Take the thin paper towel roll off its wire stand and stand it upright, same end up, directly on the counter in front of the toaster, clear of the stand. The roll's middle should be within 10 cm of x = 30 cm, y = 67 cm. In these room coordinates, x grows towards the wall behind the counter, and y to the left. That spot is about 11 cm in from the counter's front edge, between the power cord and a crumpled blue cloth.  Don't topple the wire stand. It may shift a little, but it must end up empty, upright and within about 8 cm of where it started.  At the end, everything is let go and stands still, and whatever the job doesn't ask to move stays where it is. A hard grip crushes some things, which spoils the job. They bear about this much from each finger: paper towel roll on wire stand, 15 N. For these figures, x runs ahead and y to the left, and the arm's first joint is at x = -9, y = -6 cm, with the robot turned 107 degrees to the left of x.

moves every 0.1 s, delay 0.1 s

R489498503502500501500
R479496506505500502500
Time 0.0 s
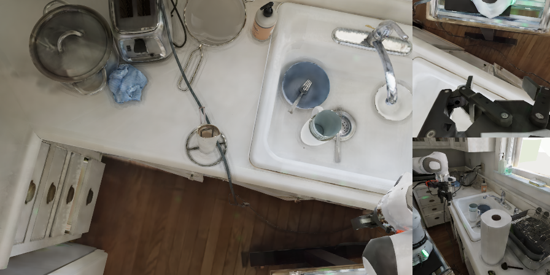C580 R610760239517598485403513478084e632665137

R465493510508500503500
R456490512510500503500
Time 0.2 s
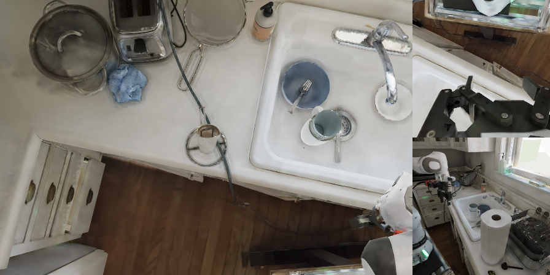C580 R607760240516598487403513478084e633665137

R451488513511500504500
R450488513511500504500
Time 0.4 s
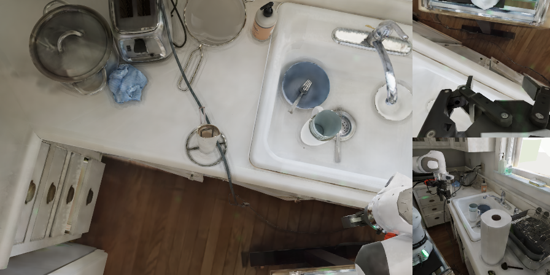C580 R601758242514599492403512478084e633666137

R450488514511501504500
R451489514510501504500
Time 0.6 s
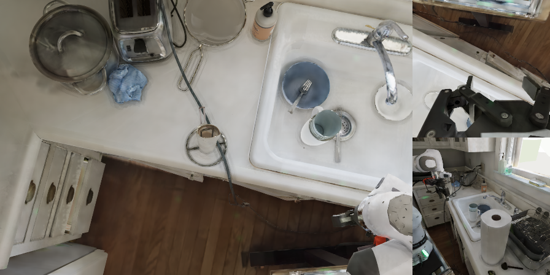C580 R594757244512599498403512478084e634666137

R450489514510501504500
R449489515510501505500
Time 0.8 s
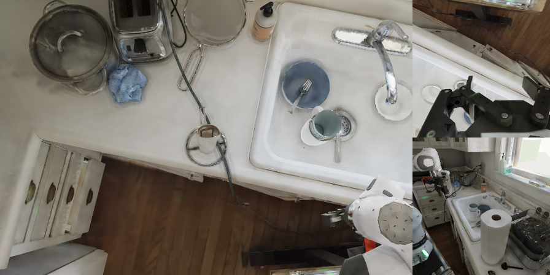C580 R587755245511599504403511478084e634666137

R449490515510501505500
R449490514510500505500
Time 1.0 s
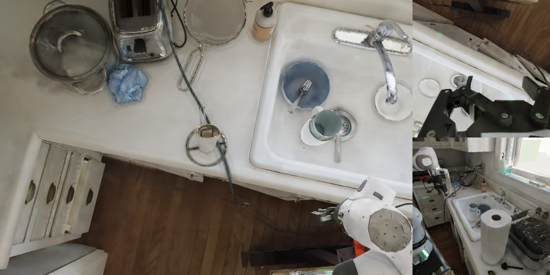C580 R580753248508599510403510479084e633665138

R449490514509500505500
R449490514509500505500
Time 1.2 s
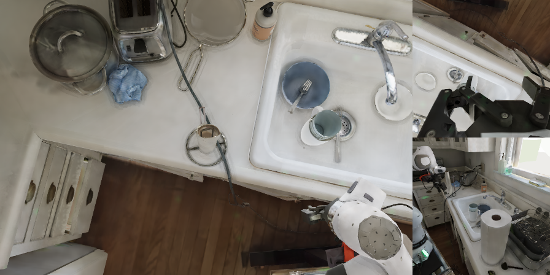C580 R573752250506599516403509479084e632664139

R448490514509501505500
R448490514509501505500
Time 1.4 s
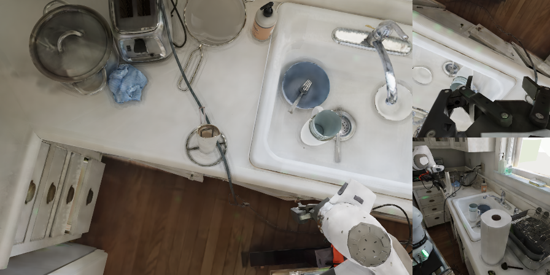C580 R567750252504598521403508479084e631664140

R449491514509501504500
R449490515509501504500
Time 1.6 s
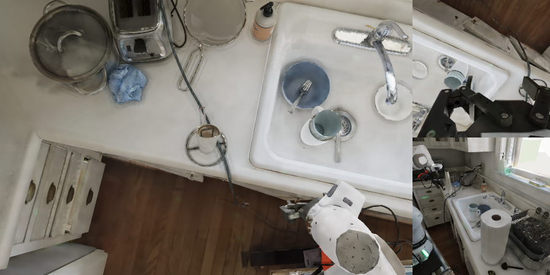C580 R559749253501597526403507479084e629663142

R451490517510501504500
R453490519510501503500
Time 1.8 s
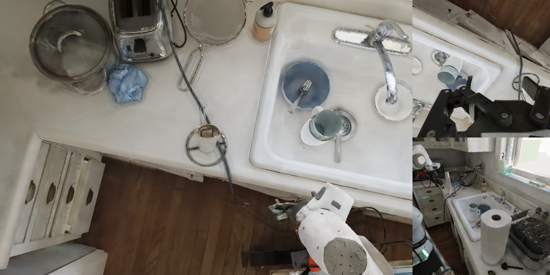C580 R551747254498595530402505479084e628662144

R453490520511501503500
R453490521511501503500
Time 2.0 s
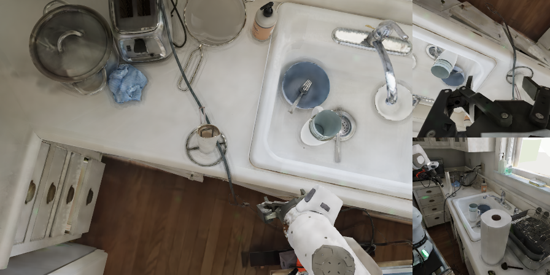C580 R544746256496594535402504479084e625661145

R453489521511500503500
R452489520511500503500
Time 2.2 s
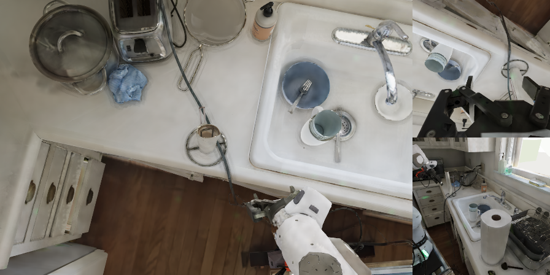C580 R538745258494591540402503479084e622661147

R451489520510500503500
R451489520510501503500
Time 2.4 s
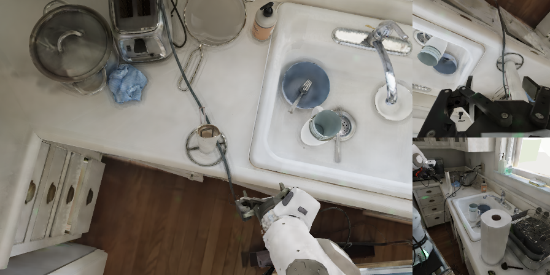C580 R531743260493589545402503479084e619660149

R451489520510501504500
R454490519510501504500
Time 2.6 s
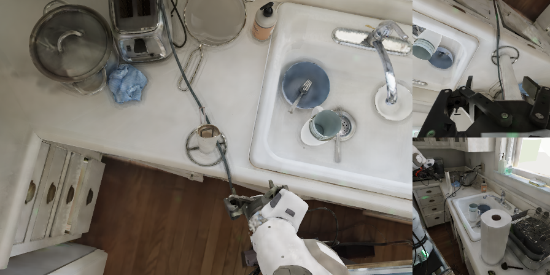C580 R524742262491586550402502479084e616660151

R460491517508500503500
R466491515507500503500
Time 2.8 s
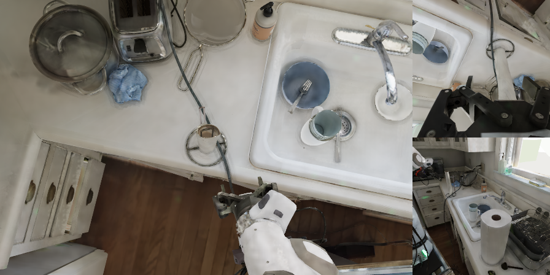C580 R517740264490583554402502479084e612660154

R475492513505500502500
R479493512505501502500
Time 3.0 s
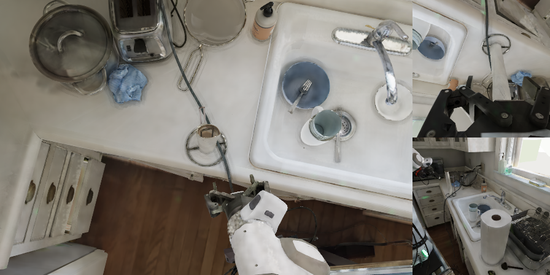C580 R513740265488582557402501478084e610660156

R482494510504501502500
R483494509504501502500
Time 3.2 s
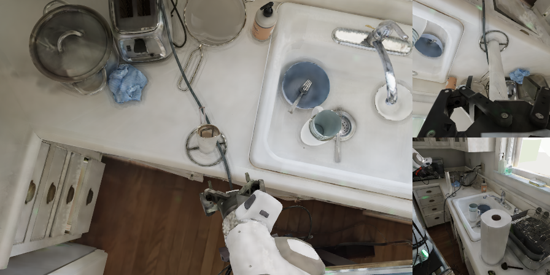C580 R510739266488581558402501478084e608660157

R485494509504500502500
R486494509504500501500
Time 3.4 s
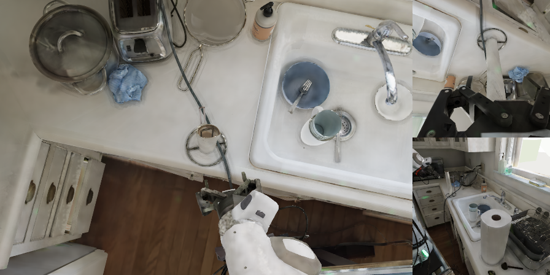C580 R508739267487580559402500478084e607660157

R487495509504500501500
R487495508504501501500
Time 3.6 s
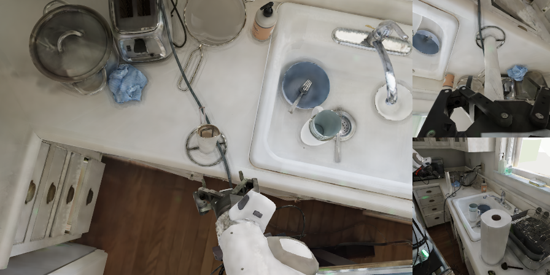C580 R507738267487579560402500478084e606660158

R489495508503501501500
R492495507
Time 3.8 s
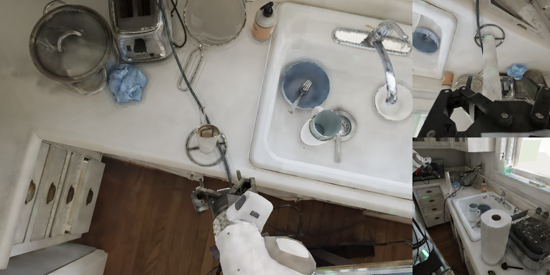C580 R505738268487578561402500478084e605660158

R494495506
R496496506
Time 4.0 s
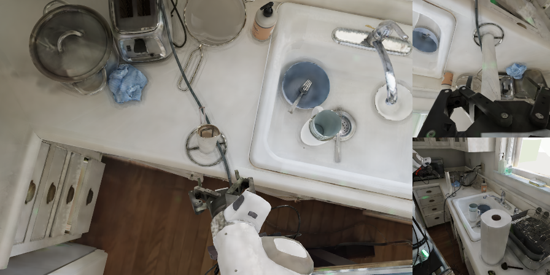C580 R504738268487578561402500478084e605660159

R497497505
R497497505
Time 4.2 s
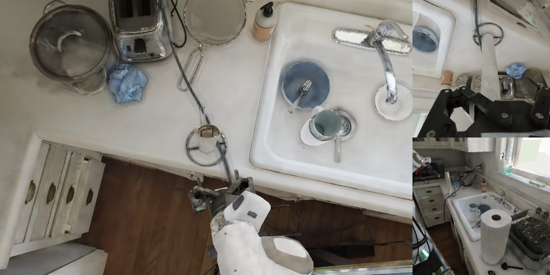C580 R504738268486578561402500478084e605660159

R497497505
R497497504
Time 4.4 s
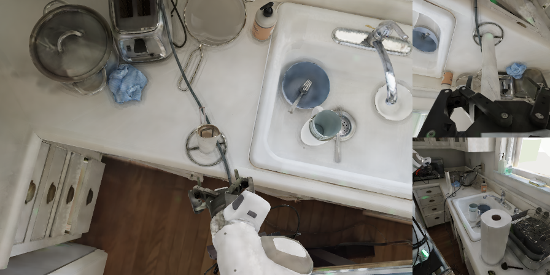C580 R504738268487578562402500479084e604660159

R498498503
R499499502
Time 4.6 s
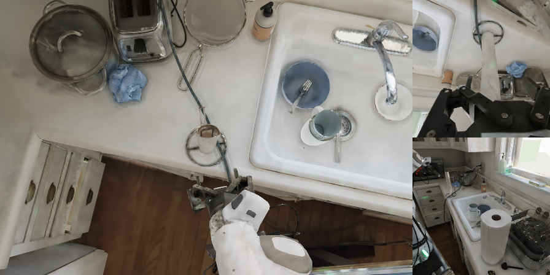C580 R504737269487577562402500479084e604660159

hold
hold
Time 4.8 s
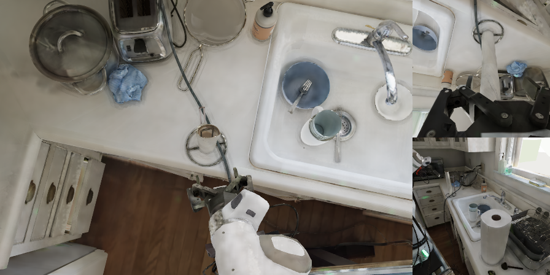C580 R503737269487577562402500479084e604660159

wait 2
R497501512500502500500
R494502524500505500500
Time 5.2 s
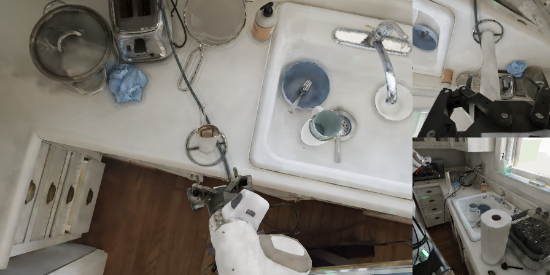C580 R503737270487577563402500479084e603660160

R492503537500508500500
R491503544499509500500
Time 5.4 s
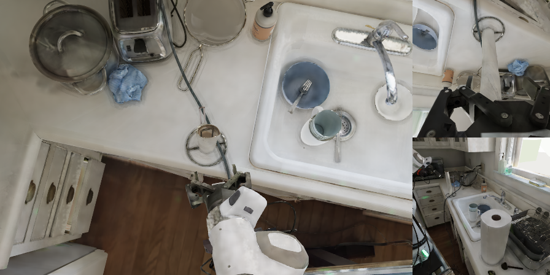C580 R502738273488576564402500481084e601661162

R493501536499508500500
R494500532499506500500
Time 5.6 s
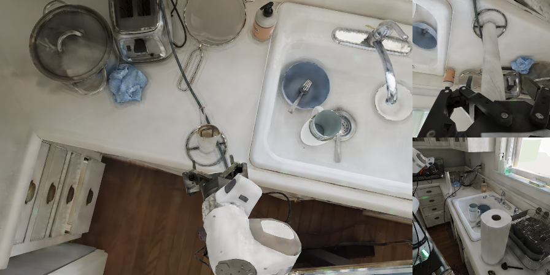C580 R501739280490576564401500485084e597661166

R495499526499505500500
R495500522499504499500
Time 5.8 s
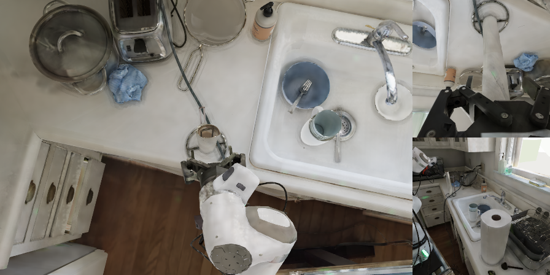C580 R500739285491576564401499488084e595662170

R496500519499503499500
R497499514499503499500
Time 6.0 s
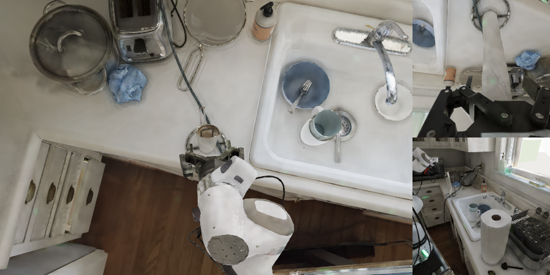C580 R500739288492576564401499489084e593663172

R498499511
R498500509
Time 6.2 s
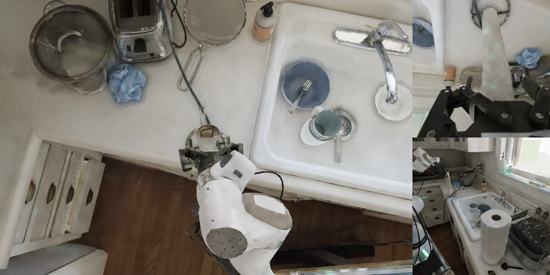C580 R499739291492576564401498490084e592663174

R498500509500501497500
R499500510500500497500
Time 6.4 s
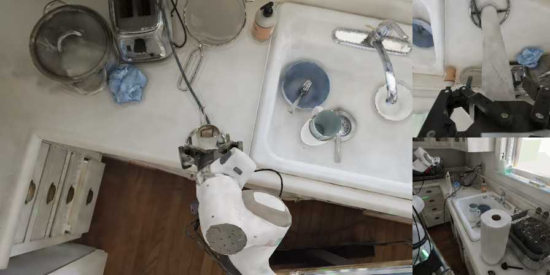C580 R499739292492577564400497491084e591663175

R499500511500500497500
R498500511500500497500
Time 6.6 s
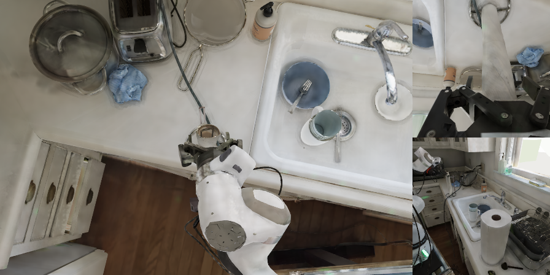C580 R499740293492577564400497491084e590664175

R498500509500500497500
R498499506501500497500
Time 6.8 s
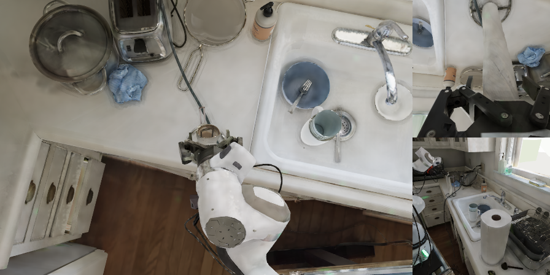C580 R499740295492577563400497491084e590664176

R498499503501500497500
R498499501
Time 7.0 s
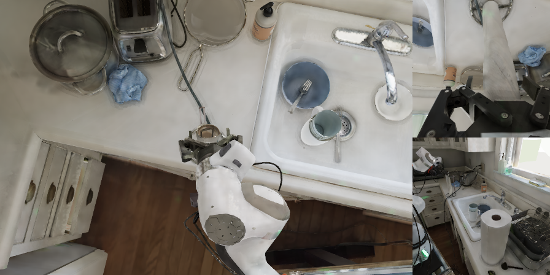C580 R499740295493577564400498491084e589664176

R498499501
R498499501
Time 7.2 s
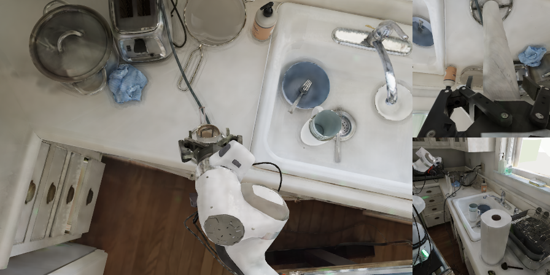C580 R499740295493577564400498491084e589665176

R499499501
R500498502
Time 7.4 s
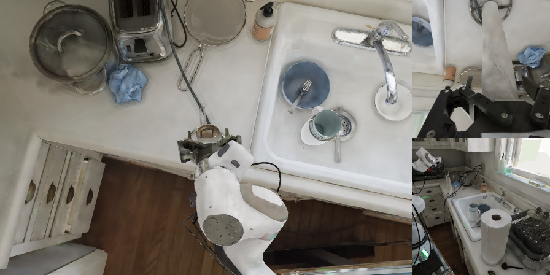C580 R498740295493577564400498491084e588665176

R501498502
R502498502
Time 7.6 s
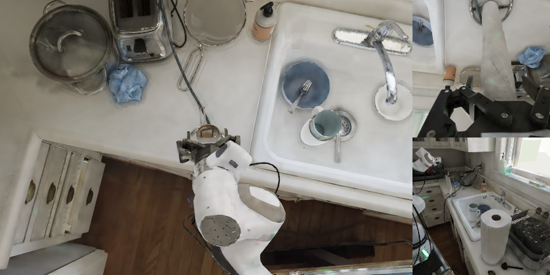C580 R498740295494577564400500491084e587666175

R502498502
R502499501
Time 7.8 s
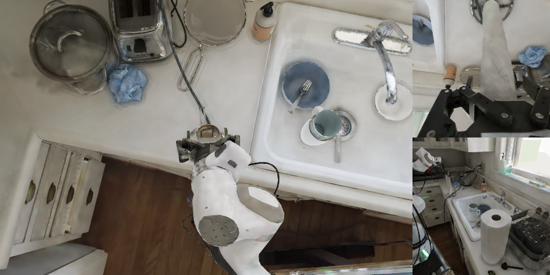C580 R498740296495576564400500491084e586666175

hold
hold
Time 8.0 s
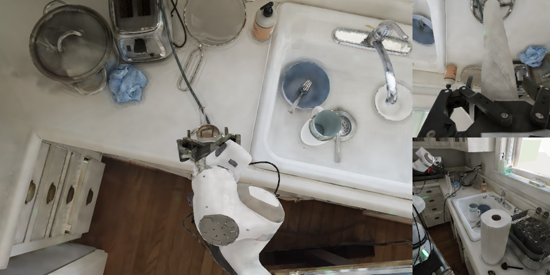C580 R498739296495576564400500491084e586666175

hold
R500501498
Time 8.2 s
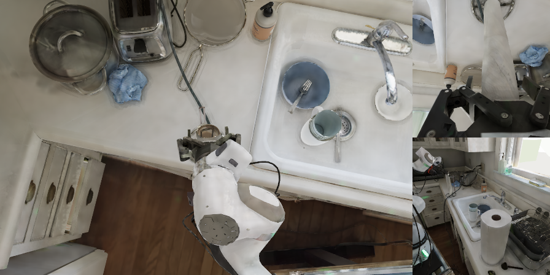C580 R499740296495576564400500491084e586666175

R500501498
R500501498
R500501498
R500501498
R500501498
R500501498
R500501498
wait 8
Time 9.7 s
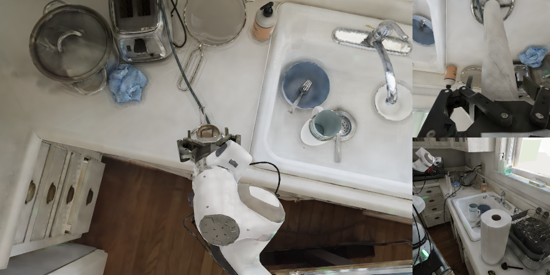C580 R499740296495577564400500491084e586666175

R500499500500500500471
R500499500500500500471
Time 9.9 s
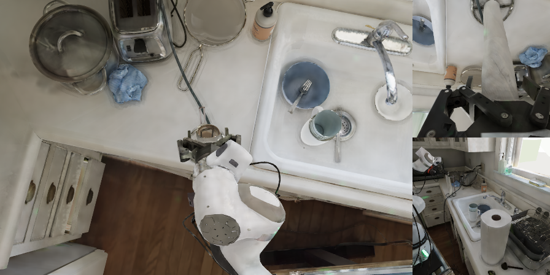C580 R499740296494577564400500491083e587666175

R500500500500500500474
R500500501500500500484
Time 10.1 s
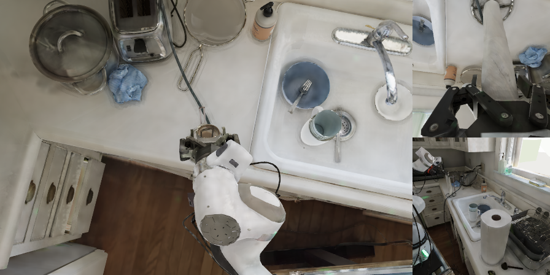C580 R499740296494577564400500491066e587666175

R500500501500500500495
hold
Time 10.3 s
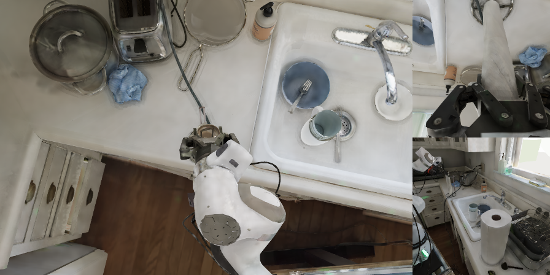C580 R499740296494577564400500491056e587666175

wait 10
R500493501
R500485500
R500468500
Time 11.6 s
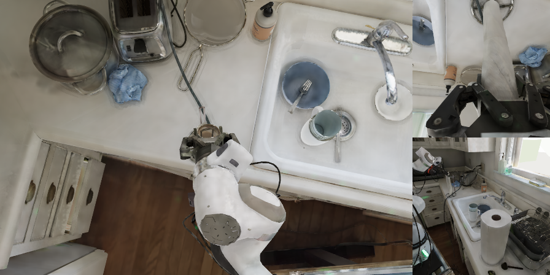C580 R499739296494577564400500491056e587666175

R499453499
R498435497
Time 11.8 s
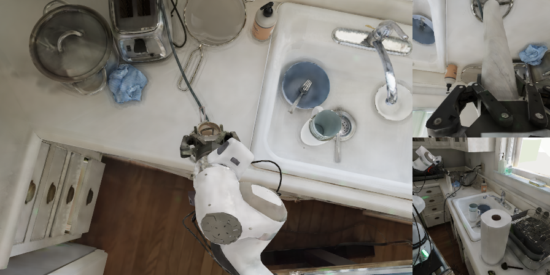C580 R499736297494577564400499492056e588665175

R498423496
R499416496
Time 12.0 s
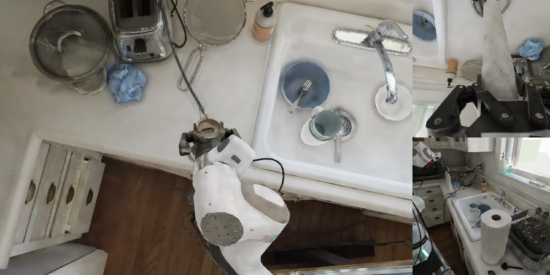C580 R499727297494577564400499492056e590664175

R500414496
R500414496
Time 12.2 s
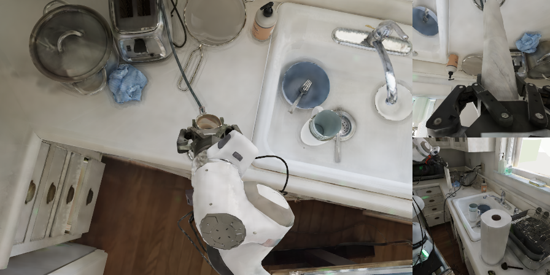C580 R498715297494577564400499492056e592663176

R500415496
R500415496
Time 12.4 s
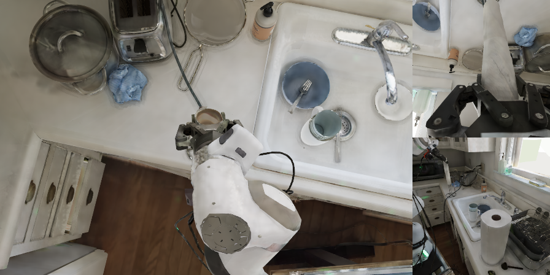C580 R499702296493577564400499491056e594662177

R500414498
R499422499
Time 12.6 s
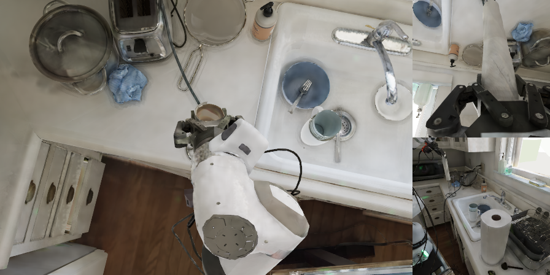C580 R499690296493577563400498491056e594662178

R498429501
R497446501503502497500
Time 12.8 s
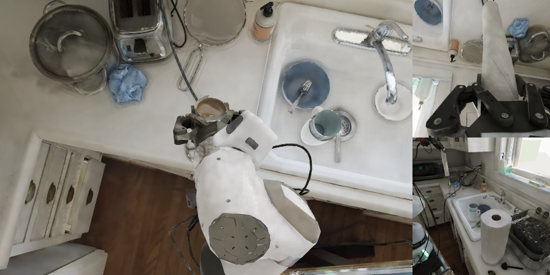C580 R499678295491578562401497490056e593662180

R497460502503502496500
R497477503503502496500
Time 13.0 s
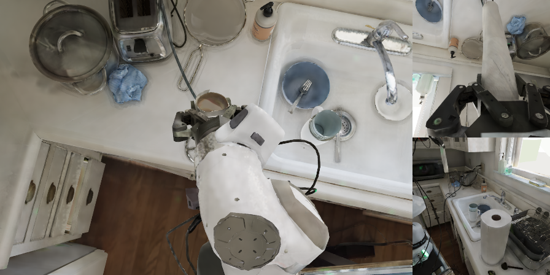C580 R499670295490578562401496489056e591664182

R497488504503502496500
R498494504503503497500
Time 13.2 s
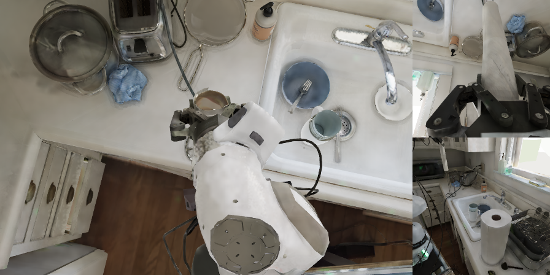C580 R499667295491578562401497489056e589665183

R499496503503503498500
R500495503502502498500
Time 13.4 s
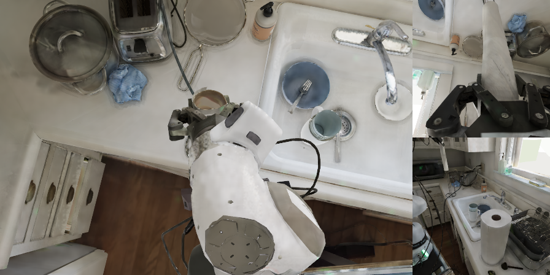C580 R498667295492578562401499489056e587665183

R501495503502502499500
R501495503
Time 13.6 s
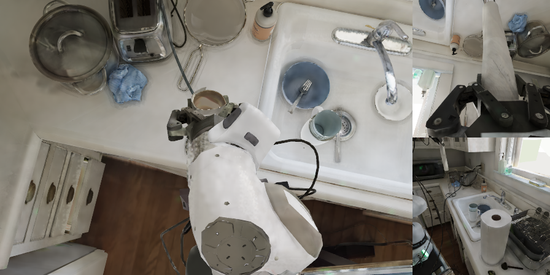C580 R498667295493578563401499490056e587666183

R500497502
hold
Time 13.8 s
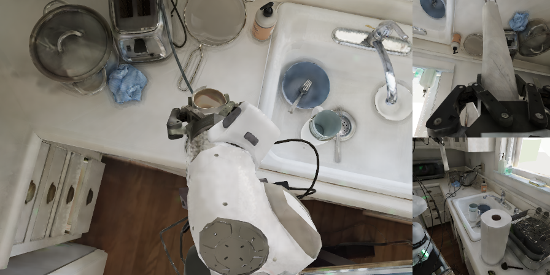C580 R498666296494577564400500491056e586666183

hold
hold
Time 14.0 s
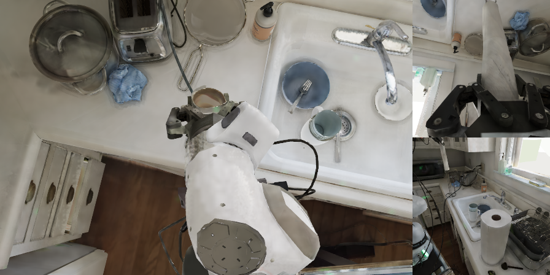C580 R498666296494577564400500491056e586667183

hold
hold
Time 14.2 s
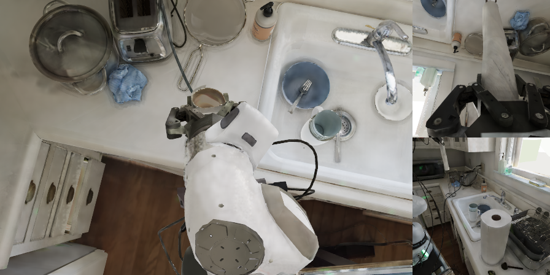C580 R498666296494577564400500491056e585667183

hold
R491500503
R482500506
R469503511500497500500
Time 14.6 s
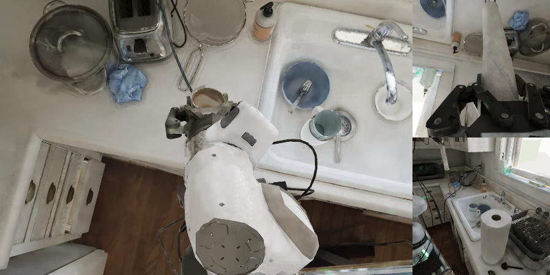C580 R497666296494577563400499491056e584667184

R460506515501495498500
R461506516502495498500
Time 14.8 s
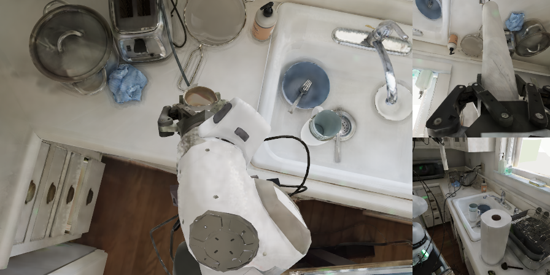C580 R493667297491578562401498489056e581670187

R461511516503494498500
R461514515504493498500
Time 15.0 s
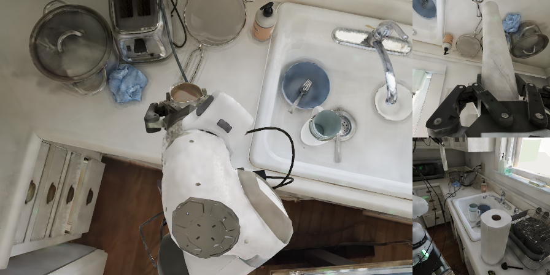C580 R487669299490579561401498487056e577675192

R460514513503493499500
R462518511503492499500e484527527
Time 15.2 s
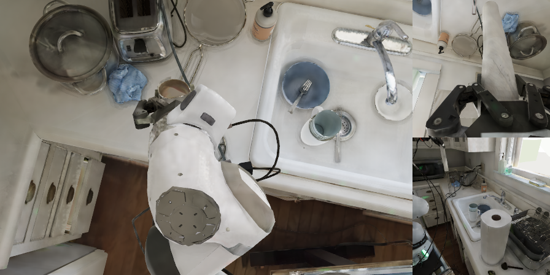C580 R482673301489579561401499483056e573679197

R465520511503492500500e488520515
R468523509504491500500
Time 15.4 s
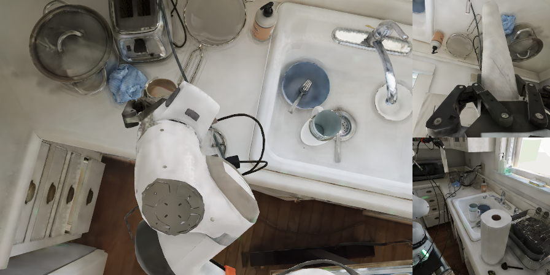C580 R476678303488579560402500480056e570684201

R469524506504490502500e493502487
R472526504503490503500
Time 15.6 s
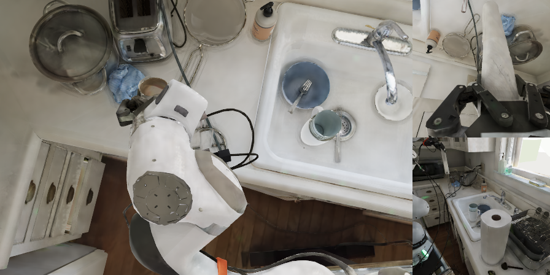C580 R472684305487579560403502477056e569686203

R476529502502490503500
R482532501502491502500
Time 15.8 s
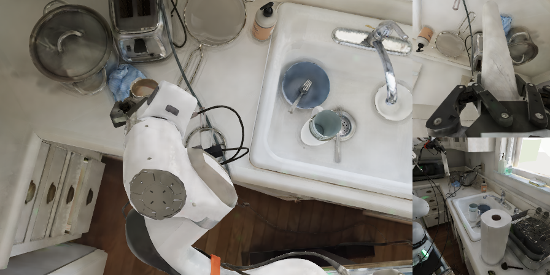C580 R467690307483578560404501472056e567687201

R485534500501491502500
R487536499501491502500
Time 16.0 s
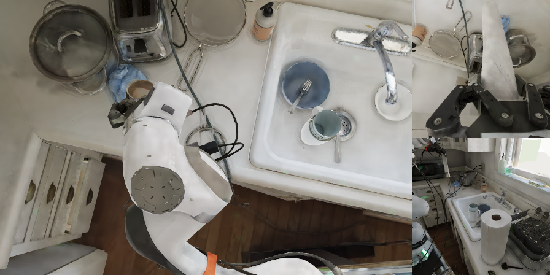C580 R465696308481578560405501468056e566687199

R489537497501493502500
R490539496501495502500
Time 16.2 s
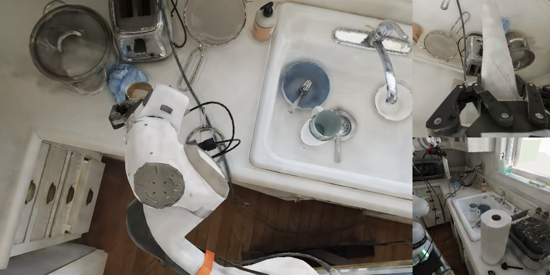C580 R463702309479578559406502465056e566687197

R489540494501497503500
R489541492501497503500
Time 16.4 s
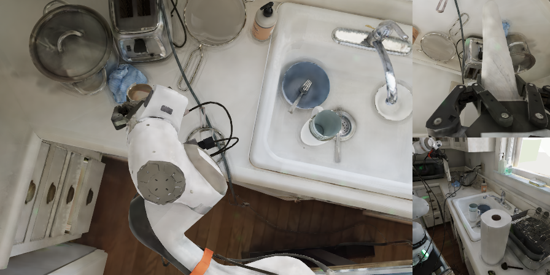C580 R462709310479578559407502464056e565687195

R489542492501498503500
R490541492501498502500
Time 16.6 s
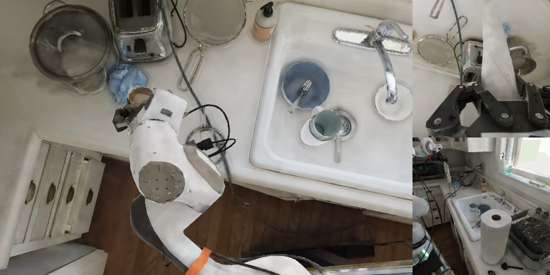C580 R461716310478578559407502464056e564688194

R491539492501498502500
R492534492501498503500
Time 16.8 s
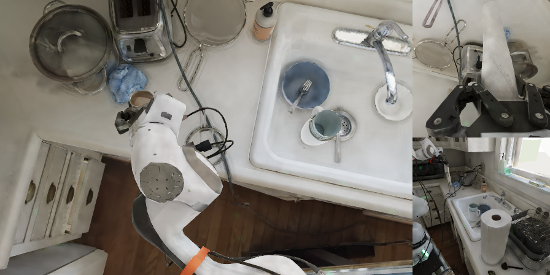C580 R461724310479578559407502464056e563689192

R493528491501498503500
R493520491501498503500e496501486
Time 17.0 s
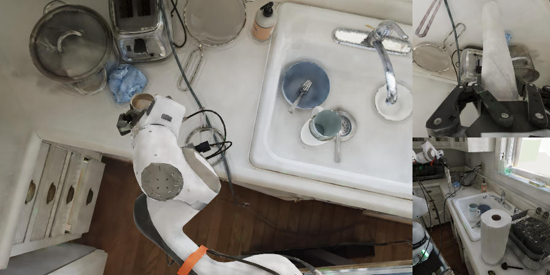C580 R460730311479578559407502464056e562690192

R493514490501498503500e497501486
R493509490502498503500
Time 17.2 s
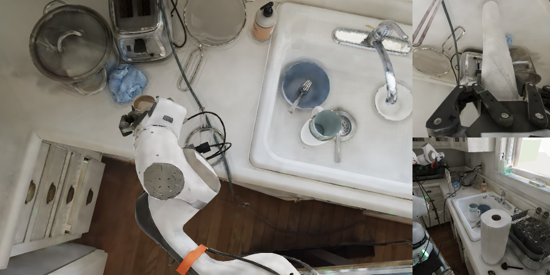C580 R460734311478579558407501464056e561691191

R494505491503498502500
R495503492503498502500
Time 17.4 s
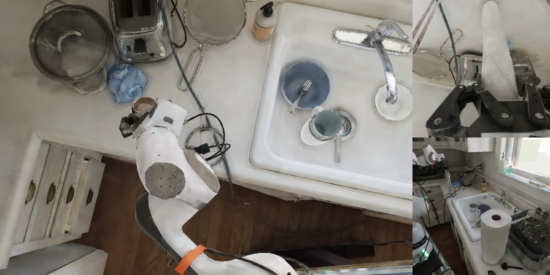C580 R460737310478579557407500464056e561692191

R495502492503498501500
R495500492503498501500
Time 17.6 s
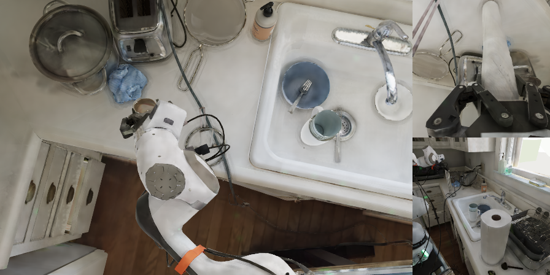C580 R460739310478579557407500464056e560692190

R495500492503498501500
R495500492503498502500
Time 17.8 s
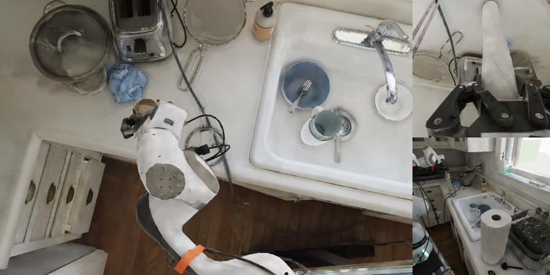C580 R460740310478579558407501464056e560693190

R494499492503498502500
R494497492503498502500
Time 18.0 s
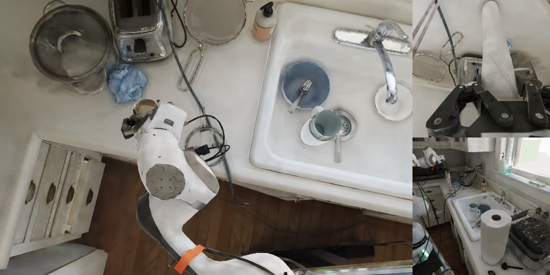C580 R460741310478579558407501464056e560693190

R494495492503498502500
R494494491503498502500
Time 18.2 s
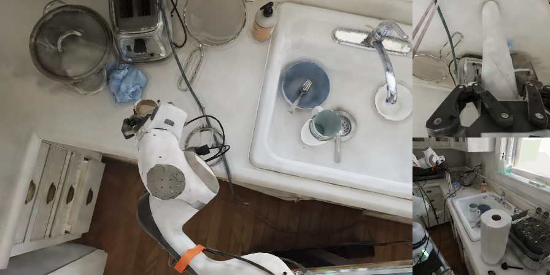C580 R460742311478579558407501464056e560693190

R494494491503498502500
R494494491502498502500
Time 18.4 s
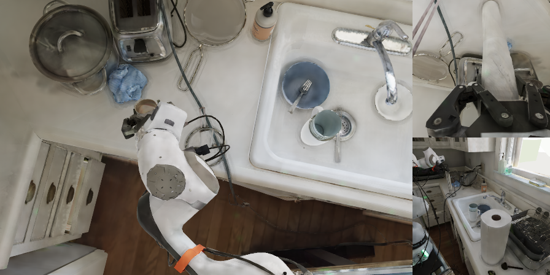C580 R460742311478578558407500464056e560693190

R496494491
R499495494
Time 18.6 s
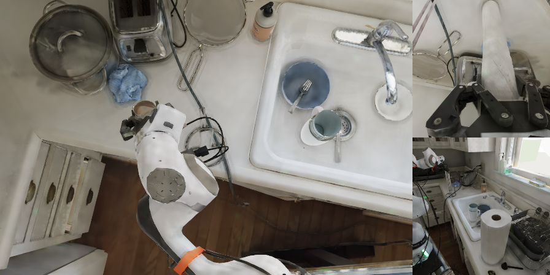C580 R459741309477577559407500463056e560693189

R501496497
R502498499
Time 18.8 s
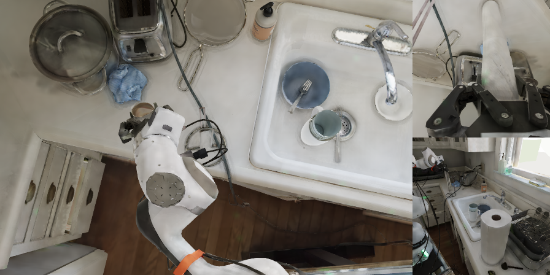C580 R458741308476577560407500462056e560693188

R502498500
R502499499
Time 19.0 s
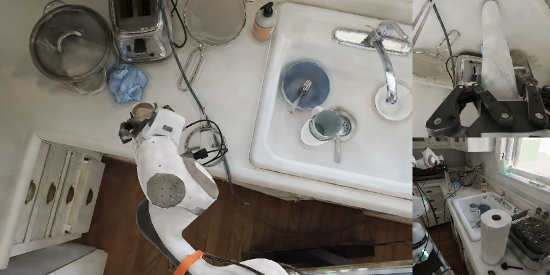C580 R458740308476577560407500462056e560693187

R500499499
hold
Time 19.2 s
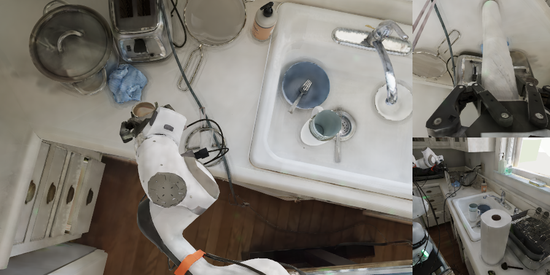C580 R459740309476577560407500462056e560692187

R499501498
R499502498
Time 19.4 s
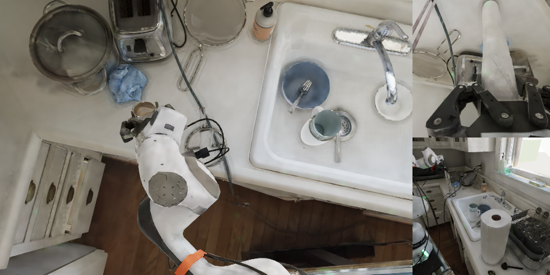C580 R459740309476577559407500462056e560692187

R499502498
R499502499
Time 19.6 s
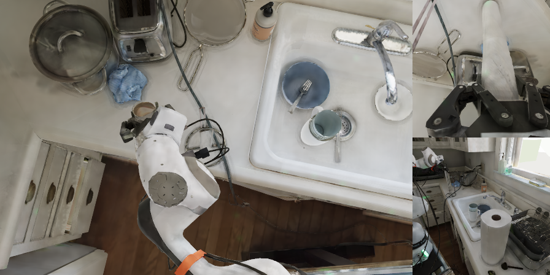C580 R459740309476577559407500462056e560692187

hold
hold
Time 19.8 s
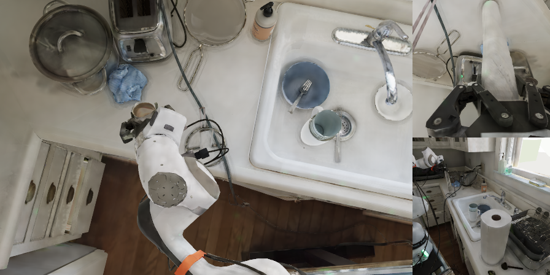C580 R459740308476577559407500462056e560692187

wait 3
R500502501
R500505501
R500506501
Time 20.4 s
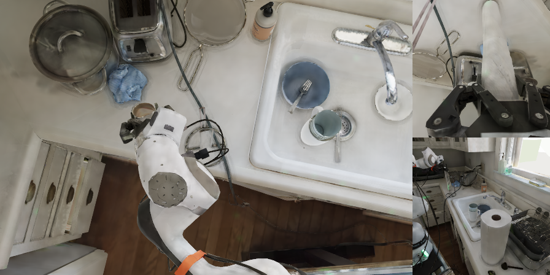C580 R459740308475577559407499462056e560692187

R500506501
R499504501501500500529
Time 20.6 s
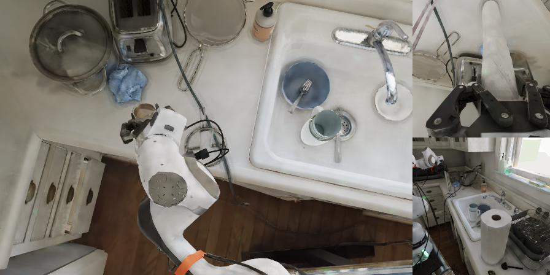C580 R459741308476577558407499462056e560692187

R499502502501500500529
R499502502501500500525
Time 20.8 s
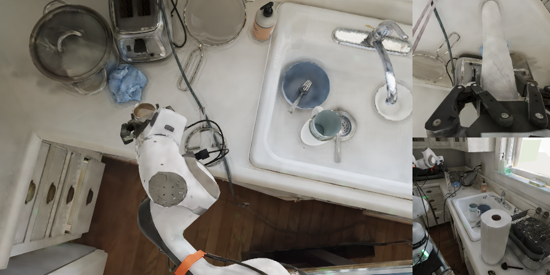C580 R459742308476578558407499462064e560692187

R499501502501500500516
R499501502501500500506
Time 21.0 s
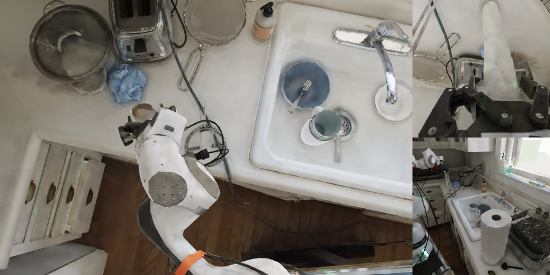C580 R459742308476578558407499462081e560692187

R499501502
R499501502
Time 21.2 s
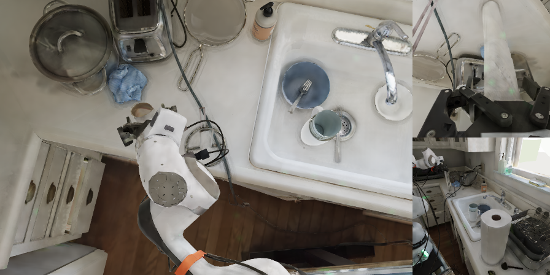C580 R459742308476578558407499462084e560692187

R499501502
R499500502
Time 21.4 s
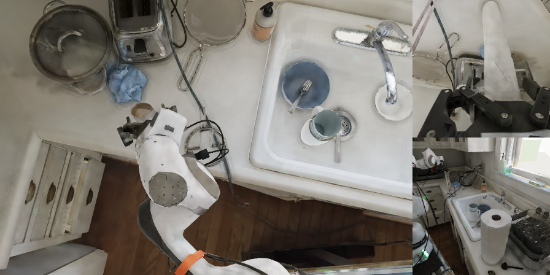C580 R459742308476577558407499462084e560692187

R499500502
hold
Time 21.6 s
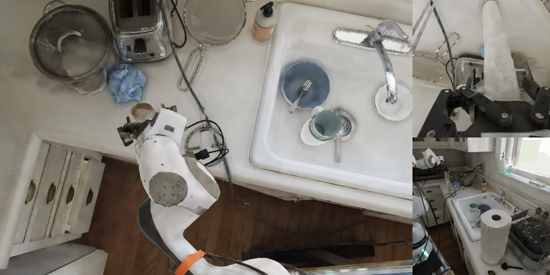C580 R459742308476577558407499462084e560692187

hold
R502498495
R504495488
R510488476
R516481464
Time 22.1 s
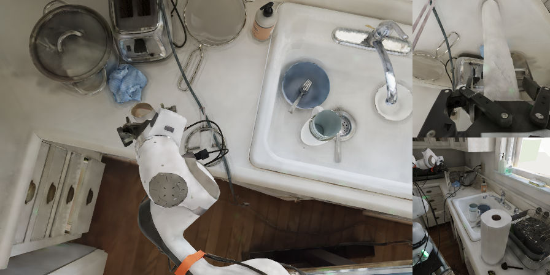C580 R458742307475577559408499462084e560692186

R516482468
R521475463
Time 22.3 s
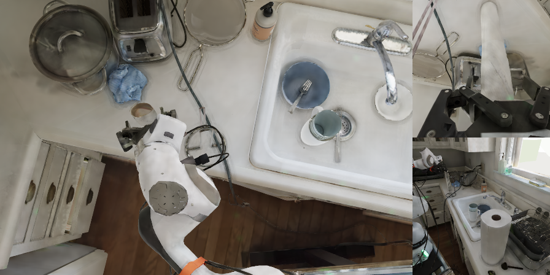C580 R459739304475576560408500461084e561690183

R525470461
R527459462
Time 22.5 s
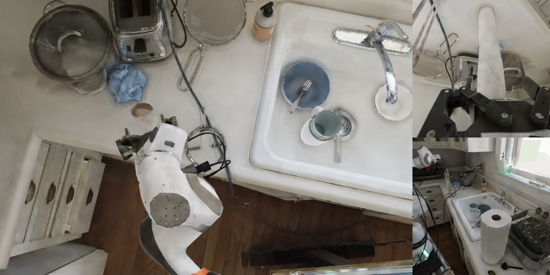C580 R460736299474576560408501460084e563687179

R527452462498502500500
R524455469497503500500
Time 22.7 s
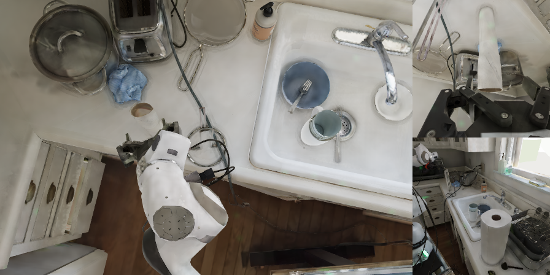C580 R461729294474575561409501460084e566683175

R522461477496503499500
R519478487496504499500
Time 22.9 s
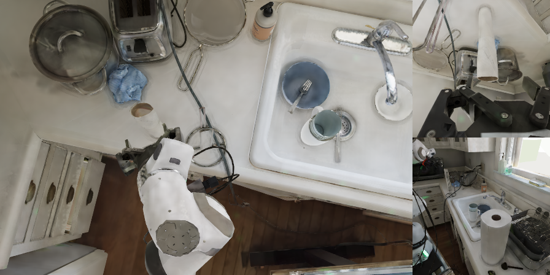C580 R463721290473574561409500459084e569680172

R516491493496504499500
R513500497497504499500
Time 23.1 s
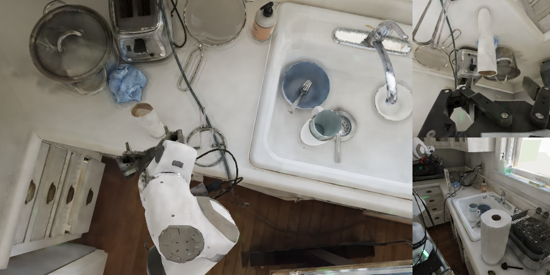C580 R464717288472575560409500459084e572678171

R511503497498504498500
R511504497498504498500
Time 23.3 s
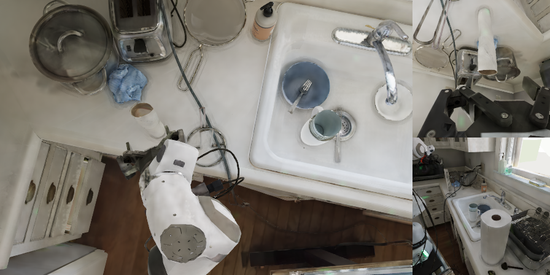C580 R464716288472575560409499459084e572677171

R511503497498504498500
R509502497498503499500
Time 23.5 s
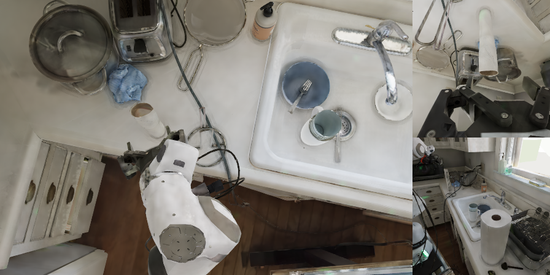C580 R465717288474576560408500460084e572677171

R506501497
R504500498
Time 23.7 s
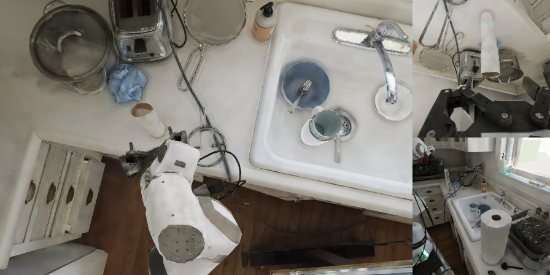C580 R466717288475576560408500461084e572677171

R502500499
hold
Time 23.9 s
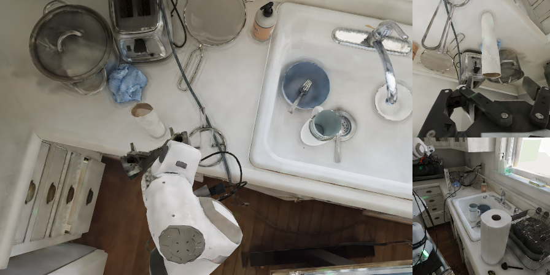C580 R467717288476577559407500462084e573676171

hold
hold
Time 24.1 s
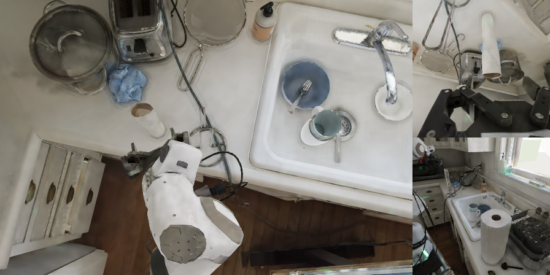C580 R467717288476577559407500462084e573676171

hold
hold
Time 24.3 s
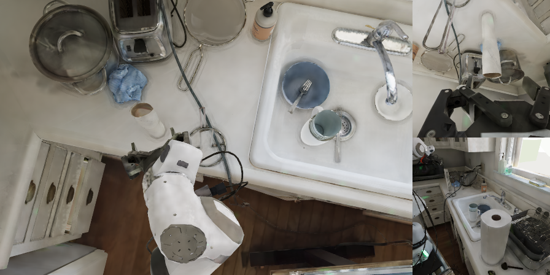C580 R467717288476577559407500462084e573676171

hold
hold
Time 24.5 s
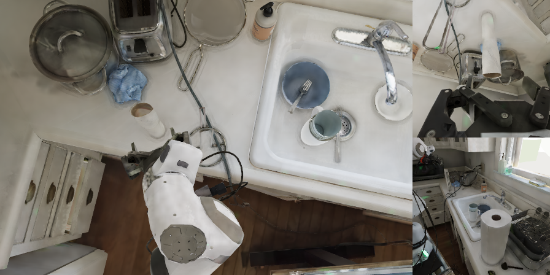C580 R467717287476577559407500462084e573676171

hold
hold
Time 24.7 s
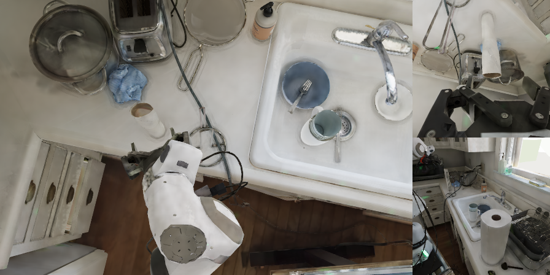C580 R467717287476577559407500462084e573676171

hold
hold
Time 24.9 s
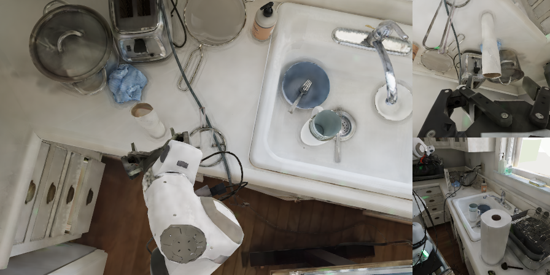C580 R467717287476577559407500462084e573676171

hold
hold
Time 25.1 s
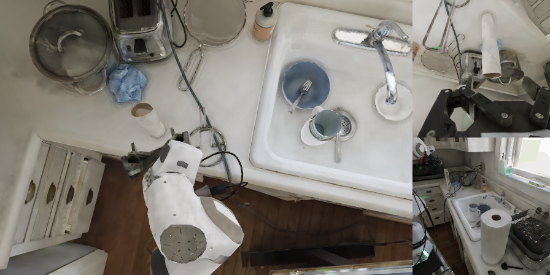C580 R467717287476577559407500462084e573676171

hold
hold
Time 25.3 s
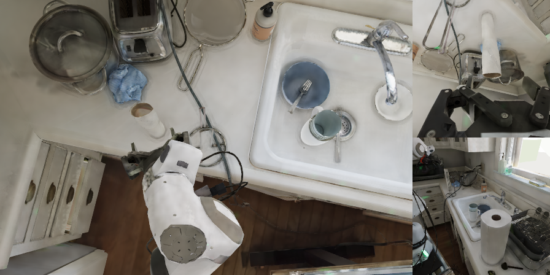C580 R467717287476577559407500462084e573676171

done
